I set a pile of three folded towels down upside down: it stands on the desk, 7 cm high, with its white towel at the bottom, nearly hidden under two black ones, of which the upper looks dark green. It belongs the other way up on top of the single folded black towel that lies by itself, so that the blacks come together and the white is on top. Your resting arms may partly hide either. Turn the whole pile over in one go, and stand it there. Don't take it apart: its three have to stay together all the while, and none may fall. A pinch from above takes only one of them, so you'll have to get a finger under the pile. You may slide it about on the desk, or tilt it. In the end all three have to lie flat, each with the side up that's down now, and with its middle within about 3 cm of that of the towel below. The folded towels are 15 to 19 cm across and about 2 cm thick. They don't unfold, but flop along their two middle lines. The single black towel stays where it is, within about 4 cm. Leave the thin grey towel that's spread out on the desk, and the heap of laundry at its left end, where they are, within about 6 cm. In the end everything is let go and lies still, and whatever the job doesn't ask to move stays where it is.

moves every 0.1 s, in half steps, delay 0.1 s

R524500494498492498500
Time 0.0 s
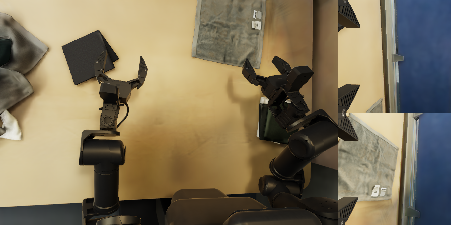C599 R610678297488559580599501514108e629671178 L493682298512527595599499487108e480672151

R547502489494484496500
R577504485491482491500
R579502485491480491500
R581502485491480491500
R581504483491480493500e618418470
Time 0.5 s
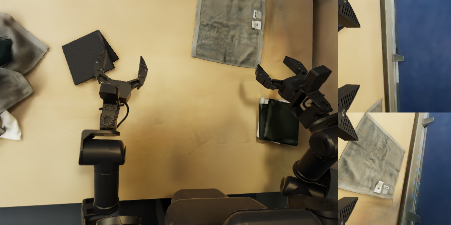C599 R622678294477564574595499531108e647663176 L493682298512527595599499487108e480672151

R581504483491480493500e614408467
R587508480489480489500
R579508479489480491500
R581508481489480491500
R579508481489480491500
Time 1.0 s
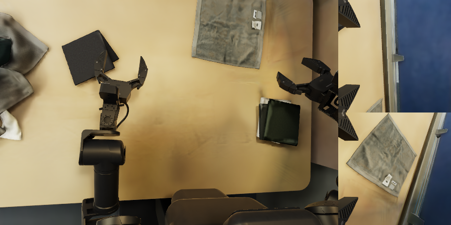C599 R640678290466570563587497550108e671643169 L493682298512527595599499487108e480672151

R579508481489480491500
R579508481490478493500
R577506481490480493500
R577506477489480491500
R574506473491478491500
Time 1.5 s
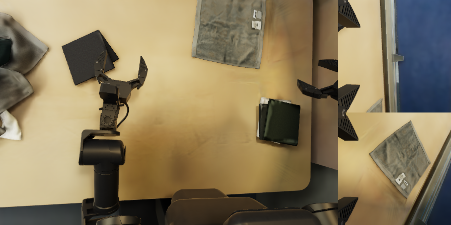C599 R658678285459577549574497567108e679627168 L493682298512527595599499487108e480672151

R569506476491480493500
R564506470489480491500
R564504464489478489500
R554502466491482491500
R549504459493482490493
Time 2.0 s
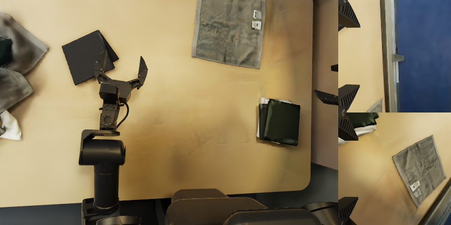C599 R674679277457584533558498581108e682619169 L493682298512527595599499487108e480672151

R547504447491478487493
R539504453491482489494
R527504448493484490492
R520504435493482486494
R516504433493482488500
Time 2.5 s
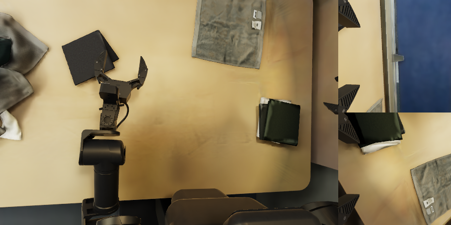C599 R683680264461590520542498591099e682618166 L493682298512527595599499487108e480672151

R510502433495482488492
R507504429495484486493
R502504432495484486495e491488450
R499502454497490492500e498478466
R501502460496492494493
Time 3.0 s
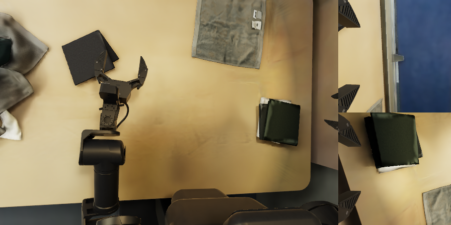C599 R685680248470595510527498596090e680619156 L493682298512527595599499487108e480672151

R503504460495492492494
R502502464497492492495
R500502470498494494500
R500502476498494496500
R499500480
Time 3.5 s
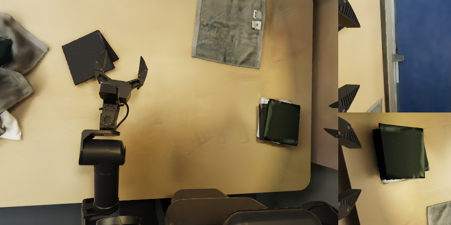C599 R685681239475597506521499598084e679617150 L493682298512527595599499487108e480672151

R501500482500496498500
R501502482500496496500
R501502484
R499500484498496498500
R501500488
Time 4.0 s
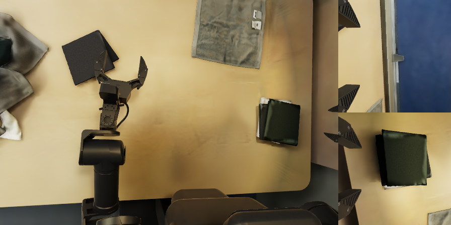C599 R685681235477597505517500598084e678618147 L493682298512527595599499487108e480672151

R500500496
hold
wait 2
R495520492
R491540489500496498500
R487560483498494498500
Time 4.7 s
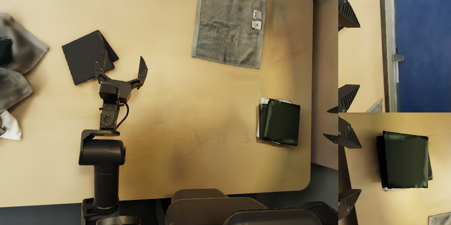C599 R685683234478597504516499599084e677618146 L493682298512527595599499487108e480672151

R483568481498492498500
R485558481498494500500
R489552485
R493550490498498498500
R495530490e498508498 Le500500500
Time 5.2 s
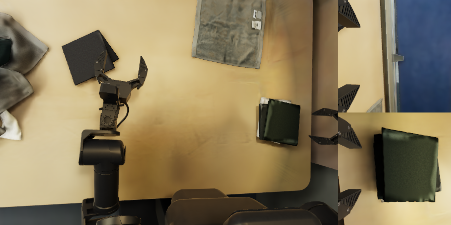C599 R682697231479598503511499599084e676619145 L493682298512527595599499487108e480672151

R496524494
R498518498
R498522496500500498500
R498522500
R496522498
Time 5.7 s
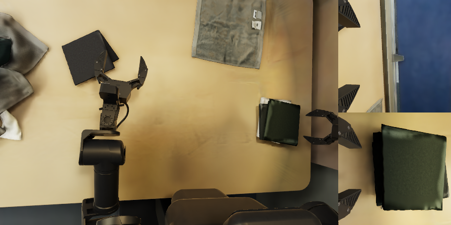C599 R681703230481598502510500599084e676620145 L493682298512527595599499487108e480672151

R498518500
R500516500500498498500
R498516502
R498516502
R498514500
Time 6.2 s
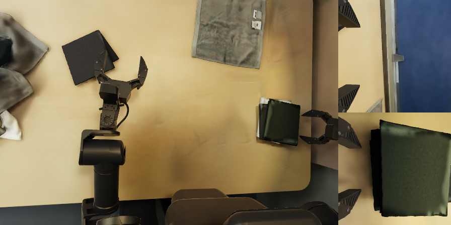C599 R681708230482598502510500600084e676621145 L493682298512527595599499487108e480672151

R500508500
hold
hold
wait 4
R492510503 L504502500500504506500
R486520503 L506504498503506512500
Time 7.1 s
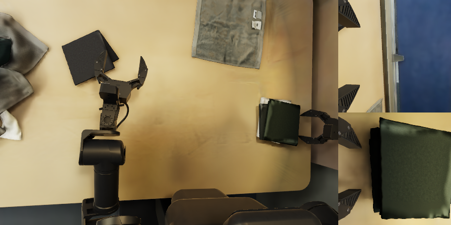C599 R681709230482598502510500600084e676621146 L493682298512527595599500487108e479672151

R470518502500500504500 L512506495505512518500e436484500
R456510503 L516512493503516522500e422480503
R444504506500502504500 L516514493504516526500
R440500506500504504500 L518514495504516524500
R433498510500504504500 L518514495504516524500
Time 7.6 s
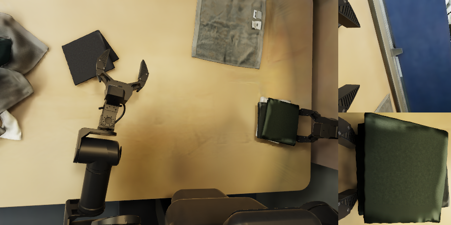C599 R672712231480598502511500599084e676622146 L496683298518526595595519477108e467669151

R427500513500504504500 L516512495506514524500
R450500509 L512508495503510514500
R451498511500502502500 L512510493501510512500
R439498516 L512508495503512518500
R443498514502500502500 L510510495503508514500
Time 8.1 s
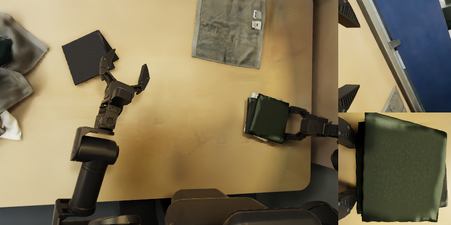C599 R658712234479598503516501599084e675624147 L499684297524526594588535468108e460666153

R445498514502502502500 L510510495503508516500
R435498516 L512508495503512520500
R443496514500500502500 L510506497503510514500
R443498516 L510506497503510514500
R435500520500504502500 L514510495503512520500
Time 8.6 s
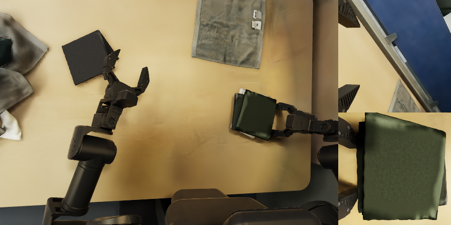C599 R644712238478597504518500598084e676626152 L501686296528527592579548462108e454663155

R445496516 L510506497503510516500
R447496513 L512506497503512516500
R437498518500502502500 L514508495505514522500
R427496521 L516510495506516524500
R431496522500500502500 L516512495504516524500
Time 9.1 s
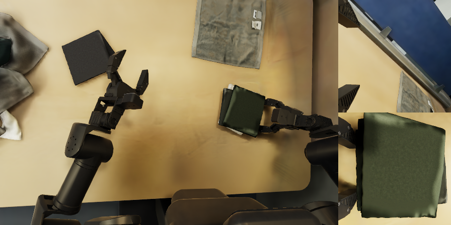C599 R630713242477597505521500598084e678629163 L504688295533528590564563456108e448660158

R431496524502502502500 L514510495506514524500
R431496524 L516508495506514524500
R429494525e484530565 L518510495504516524500
R427494525500500502500e478536566 L516508495506516524500
R426494527500502504500 L516508495506516524500
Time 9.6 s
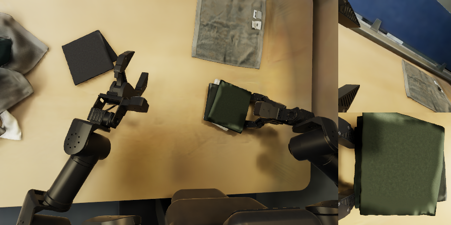C599 R615713247478597505523500597084e676635178 L508690294539532586542577452108e442656163

R424494527 L516512495504516524500
R426496529 L514510495506516524500
R424496529 L514508495506516524500
R451496519 L510506495503508514500
R451496517 L510504497503508514500
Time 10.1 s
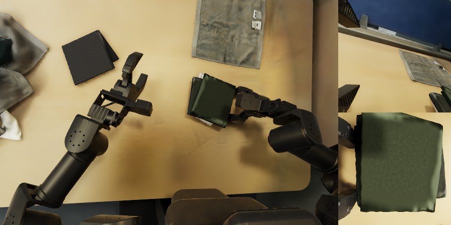C599 R598712254476597505524500597084e666645193 L511692292543537583519586452108e438652168

R441500522 L514506495503512520500
R445498518 L510502497503510514500
R447496519 L512504497505510514500
R437498524 L512508495505512520500
R445496520 L510506495503510514500
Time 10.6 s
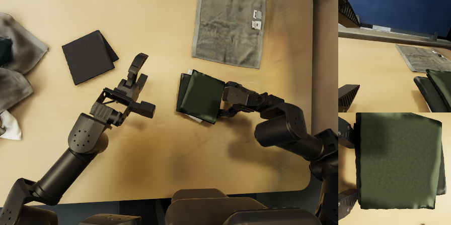C599 R586712259476597505524500597084e658649203 L514694292544540580502589454108e436651171

R449496519502498504500 L510504497503510514500
R449500521e458516529 L512506497503512520500
R455498515 L510504497503508514500
R461498511 L510504497503510514500
R465498512 L510506495503512516500
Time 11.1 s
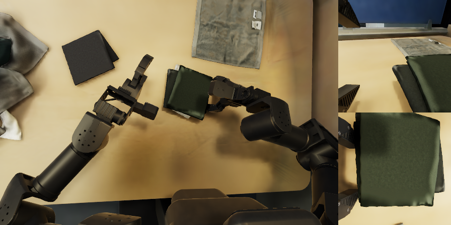C599 R575712263475597506524500597084e649652211 L516695291545545577486589457108e435649175

R467498510 L508504497505510514500
R480498505 L506504498503504508500
R482498505 L502504498
R482500505
R480498505
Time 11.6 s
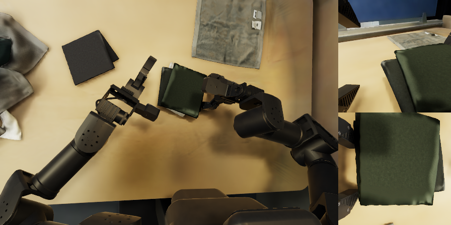C599 R570712266475597506524500597084e644653215 L517696290545547576476588460108e434648177

R482498505
R480498505
R480500503
R484500501
R492500499
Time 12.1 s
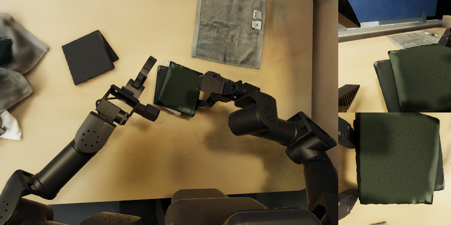C599 R566712267475597507524500597084e640654216 L517696290545547576476588460108e434649177

R496498498
R496498498
R496500498
R496500498
R496500498
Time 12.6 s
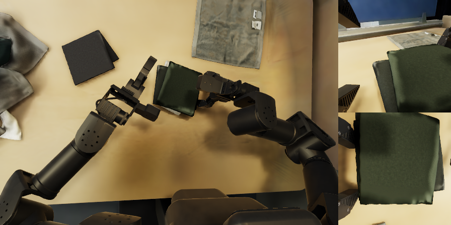C599 R566712267475597506524500597084e640654217 L517696290545547576476589460108e434649177

hold
hold
hold
hold
hold
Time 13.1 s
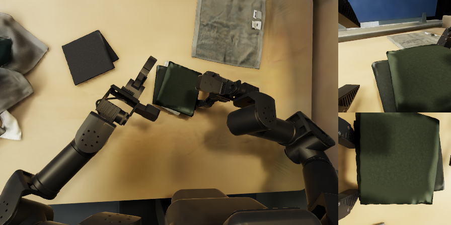C599 R565712267475597506524500597084e639654217 L517696290545547576476589460108e434649177

hold
hold
R506496494500500502500 L513498491500502500500
R513492489500500504500 L527496482500504500500
R515472483502500504500 L527498476
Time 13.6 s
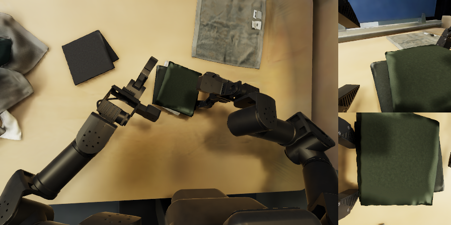C599 R565712266474596506523500597084e640654216 L519695289546546576476589460108e434649176

R511454477502500504500 L519500477
R494460474501500508500 L517504479
R484470477501500510500 L519504481
R481482489502500506500 L519504485
R478494495 L519502489
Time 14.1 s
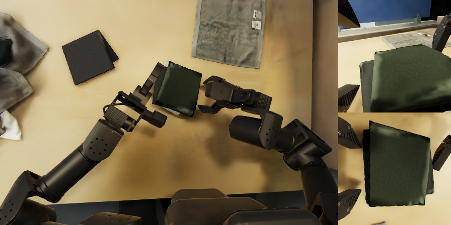C599 R566703262469595508524500597084e640658210 L524695285546546576476589461108e436650175

R486500497 L514502493
R496500498 L508500497
R512488499502496504500 L498500498
R522476499505492508500 L488500495
R526478498510482505500 L476502494500496502500
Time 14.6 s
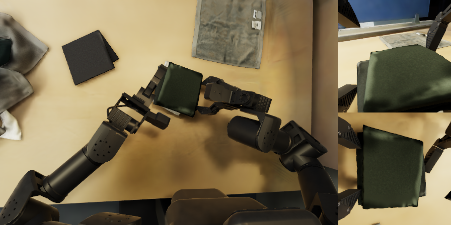C599 R564700261466594508521499598084e640659208 L526695283547546575476589461108e436651174

R518488497516472501500 L467502492500494502500
R516494495516468499494e552482473 L468502476498494500500
R516494495514468499494e555474480 L467502462498494500500
R518490501516468499493 L472504446498494500500
R514492499516468499500 L472506436498492500500
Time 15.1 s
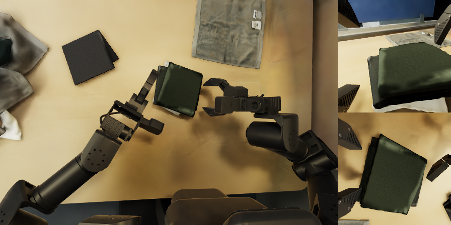C599 R567697260462592510494487599080e651656200 L518695278542546578478589459108e432645169

R514494497518468499495 L476506431498494500500
R514494497518468499500 L475508429498494502500
R514496497516468497495e545464489 L485508431498492502500
R512496499516468497500e542462495 L499508426498492500500
R510498503518468499495 L524508436498494498500
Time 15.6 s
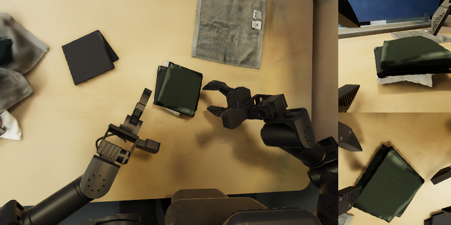C599 R568696258458590511465472589073e661650195 L513695262536546581480589459108e428636159

R508498505518470499500 L544512443496494498500
R506500502516470497500 L559506458496494498500
R502500504518468499500 L566506466498494498500
R498502506518468499500 L564504472500494498500
R500504504516474497500 L558510472496496498500
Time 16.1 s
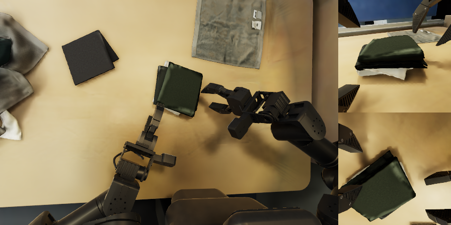C599 R568695259455588513441459569069e667644195 L525696251531546583483589458108e438646148

R500500504512482499500 L541506481
R500500504508484499494 L533506484498498498500
R498502504508486499494 L529506486
R498500504508488499495 L527508486498498500500
R500502502506490500500 L521506489
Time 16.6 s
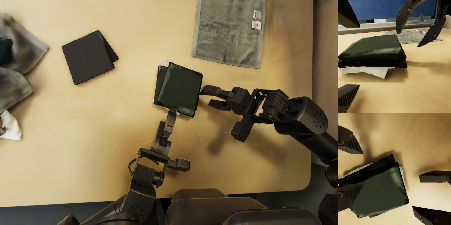C599 R567695259453587514430454554065e668641197 L534696247529546584485589456108e449654142

R500500504506492500500 L517506489
R500500504506494498500 L515506491
R496500504510482499500 L510506495
R492502503516470499500 L504504498
R493502509520470499500 L500504498
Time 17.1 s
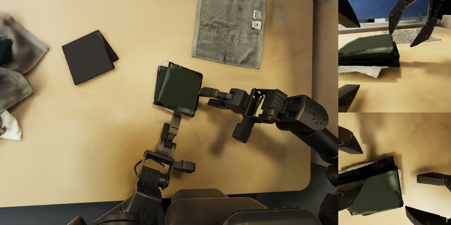C599 R566696259451586514424450541064e668641198 L538697245529547584485589456108e453656140

R488500507518470501500
R494500504510482501500
R498500506
R500500502
hold
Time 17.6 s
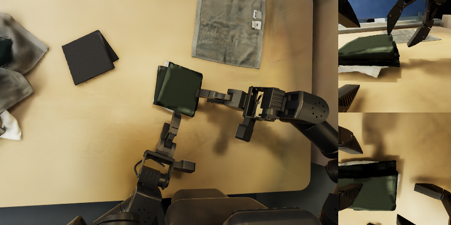C599 R564696260449585514418447523064e667640202 L538697245529547584485588456108e453656140

hold
hold
R483504509500500500482 L500502506
R469510514500500502482 L503504512498502500500
R469510512500500504487 L503502514
R481514509502500504495 L501500518498504502500
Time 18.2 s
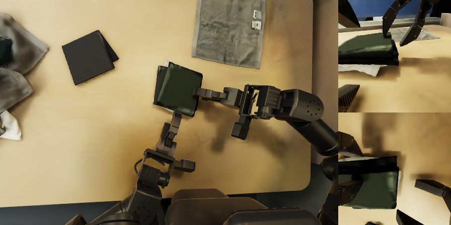C599 R561697262448584514419446523049e664642203 L539698246530548583484588455108e453656141

R488518505 L503504516
R492516501500500502500 L499498518500502502500
R498516496498500504500 L501502514498504500500
R504518496 L501502516
R508518495 L499500516500504502500
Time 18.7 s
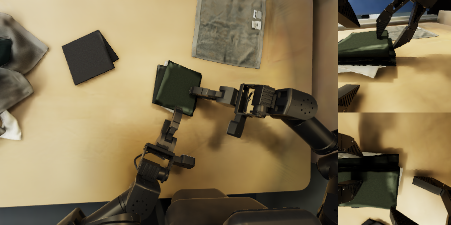C599 R558700263445582516421442522047e663644203 L540699249533550580482587454108e453658145

R510518495500500500500 L501502514
R512518493 L501500518498504502500
R514518493498502500500 L503502516
R514516493 L499498512
R514516493 L498500504
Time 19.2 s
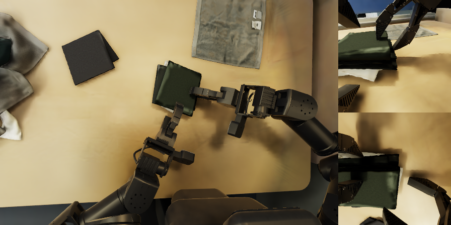C599 R558700263442580516423440521047e664644202 L540700252534551579479586453108e452659148

R512514495
R512514495
R512514495
R512514495
R512514495
R512514495
R520516493500500504500 L500504502
R527518490503500510500 L500508504
R533520490503500512500 L500512504
R533520490503500512500 L500512504
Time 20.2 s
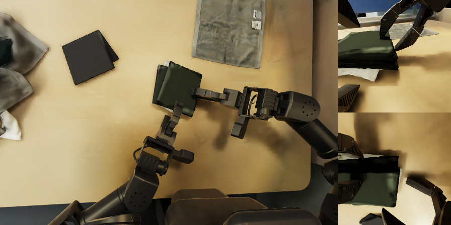C599 R559701263436575518428434520047e666642199 L540701252534551579479586453108e452660149

R530520492 L500508502
R528522492500502502500 L500506502
R526520494500502506500 L502504502
R530522492500502506500 L502504502
R530522492500500504500 L500504500
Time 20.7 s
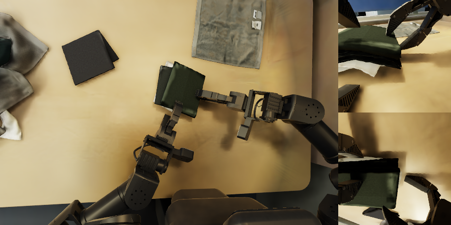C599 R563701262428567520436425518047e670639195 L540702253534551579479586453108e453660149

R530522492500500504500 L500504498
R522520495 L500504498
R516518497 L500504498
R514518497 L500504498
R514516497 L500504498
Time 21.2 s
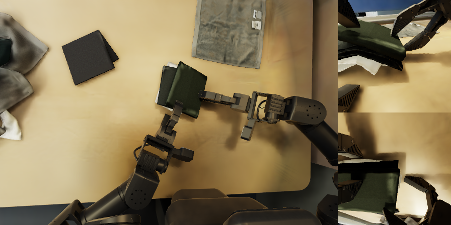C599 R565702261425563521440422517047e672638193 L540702253534551579480586453108e453660149

R512516497 L500504498
R512516497 L500504498
R512516497 L500504498
R512516497 L500504498
R514518497 L505498512502502500500
R516520497500502496500 L508492526504504498500
R516520497 L511494539502506498500
R516520495500500496500 L511496547
R516520495 L507494550504504500500
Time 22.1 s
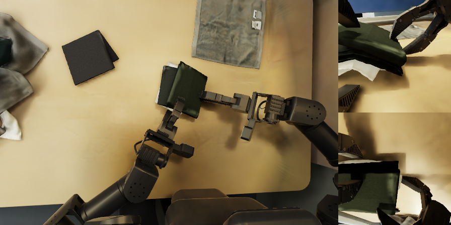C599 R565702261424562521440421516047e672638193 L543702258538550578479587455108e453662153

R516518497 L507492544506504500500
R514518495 L502486536514504507500
R512518495 L504482528521504511500
R512518495 L511482513525506516500
R512516495 L514482507527504520500
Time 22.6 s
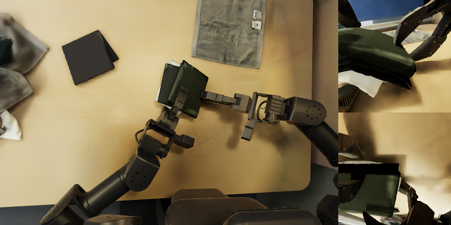C599 R566702261424562521440421516047e672638193 L544700267538543582472589466109e455665159

R510514495 L513480491531504516492
R508510497498502494500 L509480477533506512492
R502506500495502490500 L500492468527508508475
R496500504495500488500 L494498466522508505478
R487496511495500484500 L488504473512504503467
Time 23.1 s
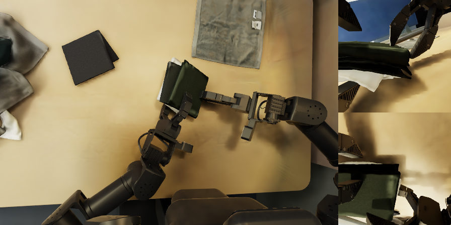C599 R566702261427565520438424518047e671638194 L545695264537524590459591493094e455664155

R479494515495500480500 L489510479502502502476
R481486515495500478500 L493506486498500500467
R485478511494500474500 L495502490498498500476
R492462505495498478500 L500494496498500498468
R498446500497498484500 L500494498494500498474
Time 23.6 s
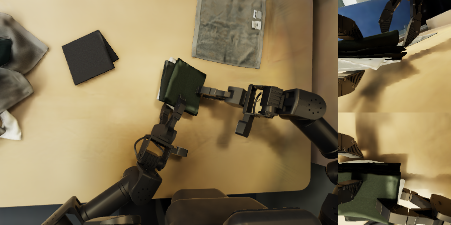C599 R564699264442580516423440522047e667640200 L542698260537523590458590494058e452661153

R502464504499500492500 L500494498496500498474
R506470500500500498500 L500494498500500500474
R516472497 L500494500
R518470501502500496500 L500494500
R516478499 L500494500
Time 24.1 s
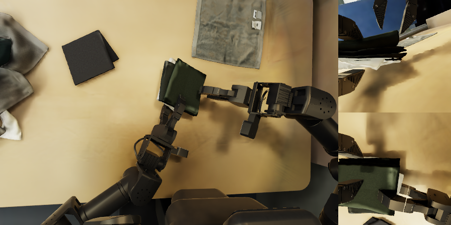C599 R565691263447584514420445523046e668638203 L542698260537525589458590492057e452661153

R512480499 L500494500
R512484499 L500496500
R510486499500500498500
R510486499 L500496500
R510484499
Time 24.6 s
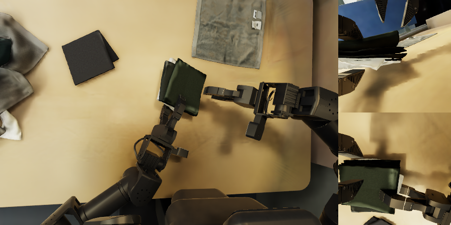C599 R568687262448584514419446523046e670635202 L542697260537525589458590492057e451661153

R508488499500500498500
R504494502
R500496502
hold
hold
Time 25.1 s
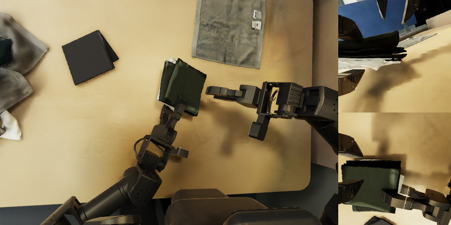C599 R569685262449585514418447523046e671634202 L542697260537525589458590492057e451660153

R502496500502502504500 L492476507499498508490
R504494502503504508500 L483452513497498516490
R510496501505506510500 L473436524501500520490
R508496499505506512500 L468434528504502526490
R510498497503504510500 L470440526502502524490
R510496499503504510500 L462448533504504526490
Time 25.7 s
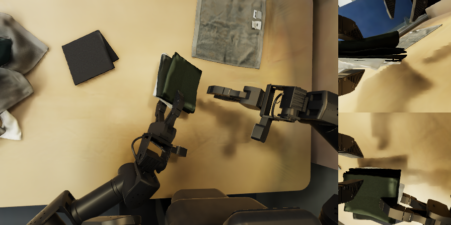C599 R569683263442579519425439524046e674631198 L535686263531534589442581490057e446658158

R510492501505506512500 L452458539506506530490
R510496499505504508500 L464470532507502522490
R512498497503504510500 L464472530505502522490
R508494499505506514500 L454476533504506530490
R510500497503504508500 L462472533507504522490
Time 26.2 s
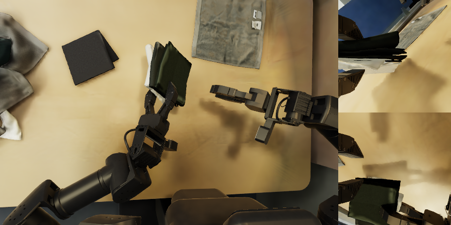C599 R571681264434571525433429524046e678626193 L525679270526539589424565494057e437652168

R508498497503504508500 L464474530505504522490
R508494501505506514500 L454478533502506530490
R510500497503504508500 L460474533506504524490
R510500495503504508500 L462472533506504524490
R508490501507504514500 L452476535504506532490
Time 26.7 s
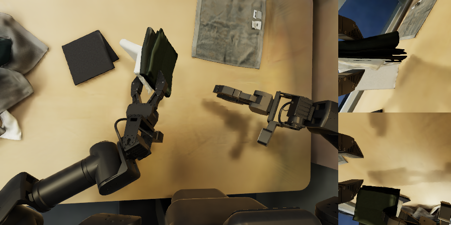C599 R572679264428563530442422524046e681621190 L515674278521541589411546500056e430642177

R510500497503504508500 L464474530507502522490
R508506497 L464480528505502522490
L454486533502506532490
L445476544504508538490
L447478542504508538490
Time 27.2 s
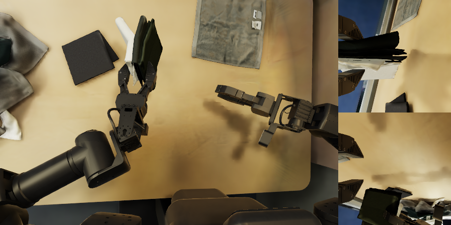C599 R573679264426559533446419524046e682618188 L504670285515544589403522506056e425633183

L448482539504508538490
L450486537504506538490
L454488535504508536490
L458490533502508536490
L456494533502508538490
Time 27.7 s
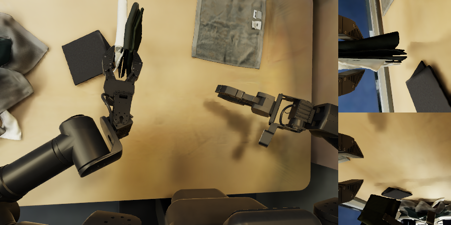C599 R573679264426559533446419524046e682617188 L492667293507545589402487514056e424627189

L460492533504508536490
L462498529502508536490
L464500528500508536490
L466500528500508536490
L466500528500510536490
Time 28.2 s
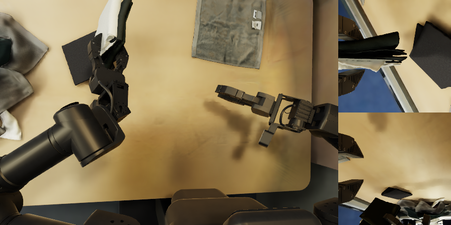C599 R573679264426559533446419524046e682617188 L482667301499544590414454522056e425628194

L467502524500510536490
L465502524500508536490
L469506524500510534490
L469506524500510536490
L467508520498508536490
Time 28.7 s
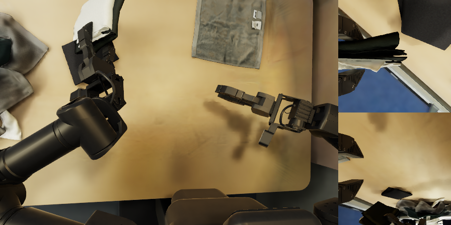C599 R573679264426559533446419524046e682617188 L473667307492542590437428528056e426628199

L469508522498508536490
L467508524498510536490
L469510522498510536490
L479508511499504522490
L483508509499504518490
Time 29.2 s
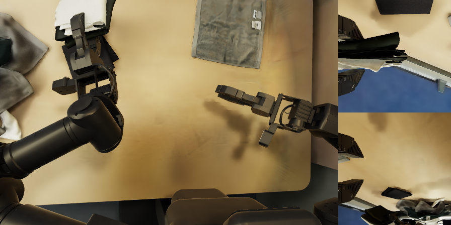C599 R573679264426559533446419524046e682617188 L465668313487539591465412532056e427625202

L477504516499506522490
L475506512499504522490
L486504507499502514490
L488504507499502512490
L487500509501504512490
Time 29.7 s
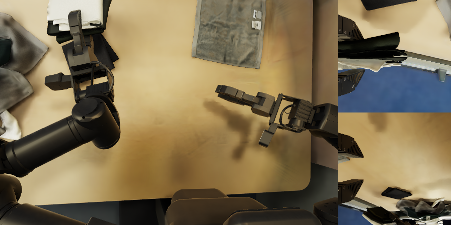C599 R573679264426559533446419524046e682617188 L461669315485537592481408534056e427624203

L487504509501504512490e499480510
L483504509501502514490e499478514
L483498511501502514490
L487498509501502512490
L492502503500500506490
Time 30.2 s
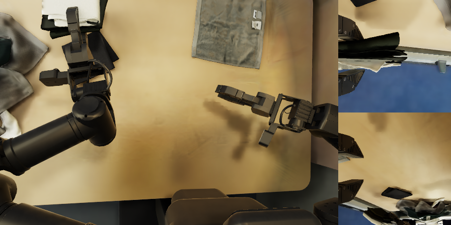C599 R573679264426559533446419524046e682617188 L458670318484534592492406534056e427620205

L496502500
hold
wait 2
L503510480
L505522458
L510534443
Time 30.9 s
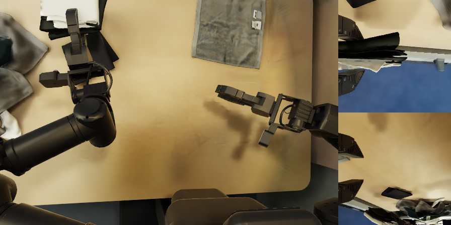C599 R573679264426559533446419524046e682617188 L457671315483534593494406533056e426621204

L512534439500502500490e493500482
L512534441502502500490e495500486
L510536441504502502490
L512540439504500502490
L510544443502500500490
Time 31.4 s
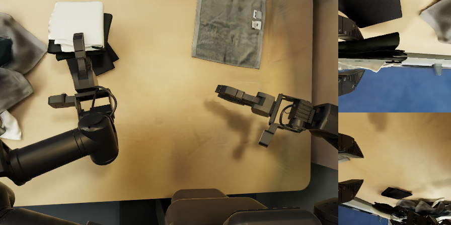C599 R573679264426559533446419524046e682617188 L460679300483530594495405530056e425623200

L511536457504500500490
L508536465504500500490
L506534472504500502490
L503522482
L503522488502500500490
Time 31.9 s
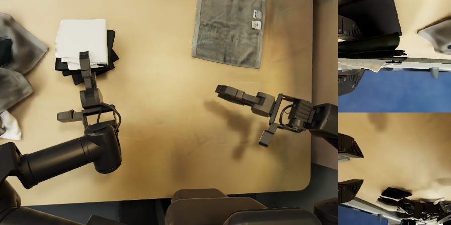C599 R573679264426559533446419524046e682617188 L462687291483526595496404526056e426628198

L501518492
L501520492
L501518492
L501518492
L501520492
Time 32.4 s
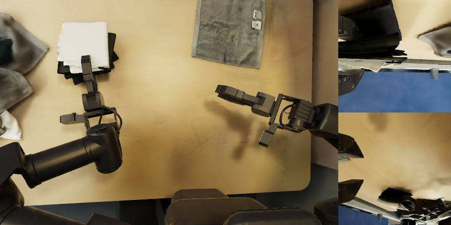C599 R573679264426559533446419524046e682617188 L462691289482524595496403524056e427630197

L500520494
L500520496
L500514496
L502508496
L502506496
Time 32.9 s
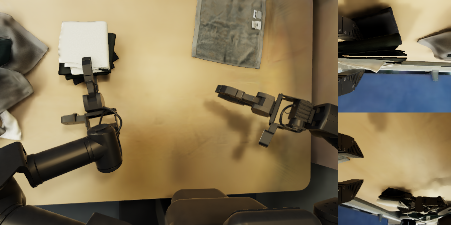C599 R573679264426559533446419524046e682617188 L462693289482524595496403524056e428631197

L502506496
L500506496
L500506498
L500504498
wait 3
L500500500502500500514
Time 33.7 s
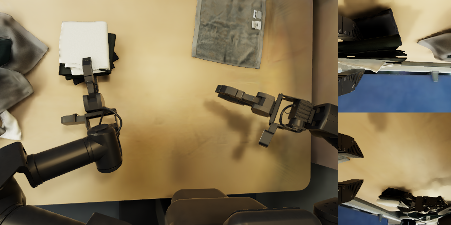C599 R573679264426559533446419524046e682617188 L462694288483525595496403524056e428631197

L500498502502500500510
L499494508494500500527
L497488518490500499522
L499484514490500497523
L500492502486500497514
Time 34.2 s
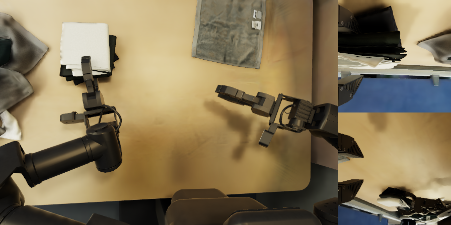C599 R573679264426559533446419524046e682617188 L462694289483531593494405531082e427630198

L505496482486500497507
L506496470488500497500
L511498453494502498500
L512496441498502500500
L512496437
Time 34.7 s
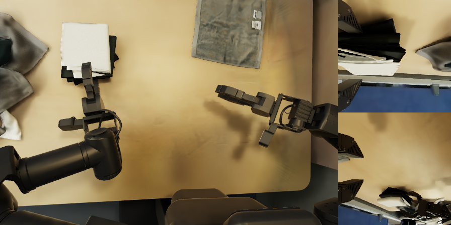C599 R573679264426559533446419524046e682617188 L463695281484542589493409541092e425626196

L511486449
L510486461
L505490480
L504472476
L506452464
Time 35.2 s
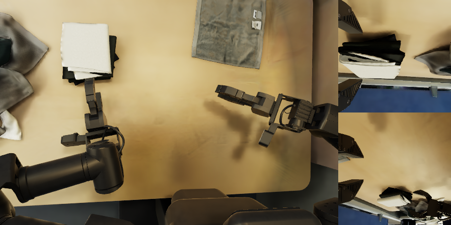C599 R573679264426559533446419524046e682617188 L466693269484543589493410543092e424626192

L507464478
L502484498
L498492504
L500494504
L500494504
L500494504
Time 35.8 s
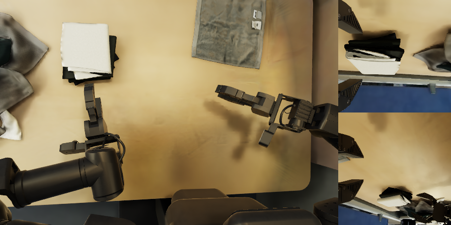C599 R573679264426559533446419524046e682617188 L466689265484543589493410542092e423624190

L500496504
hold
hold
hold
hold
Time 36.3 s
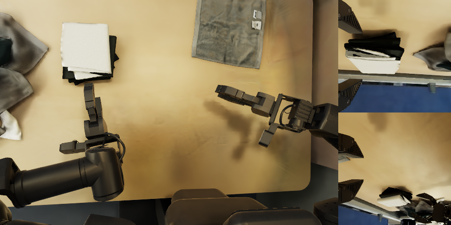C599 R573679264426559533446419524046e682617188 L466688266484543589493409542092e423624191

hold
hold
hold
hold
hold
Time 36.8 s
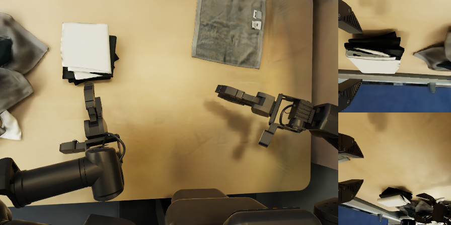C599 R573679264426559533446419524046e682617188 L466688266484542589493409542092e423624191

hold
hold
hold
hold
hold
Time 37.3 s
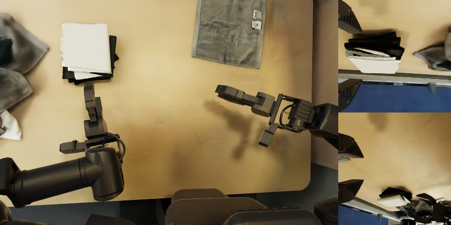C599 R573679264426559533446419524046e682617188 L466688266484542589493409542092e423624191

done
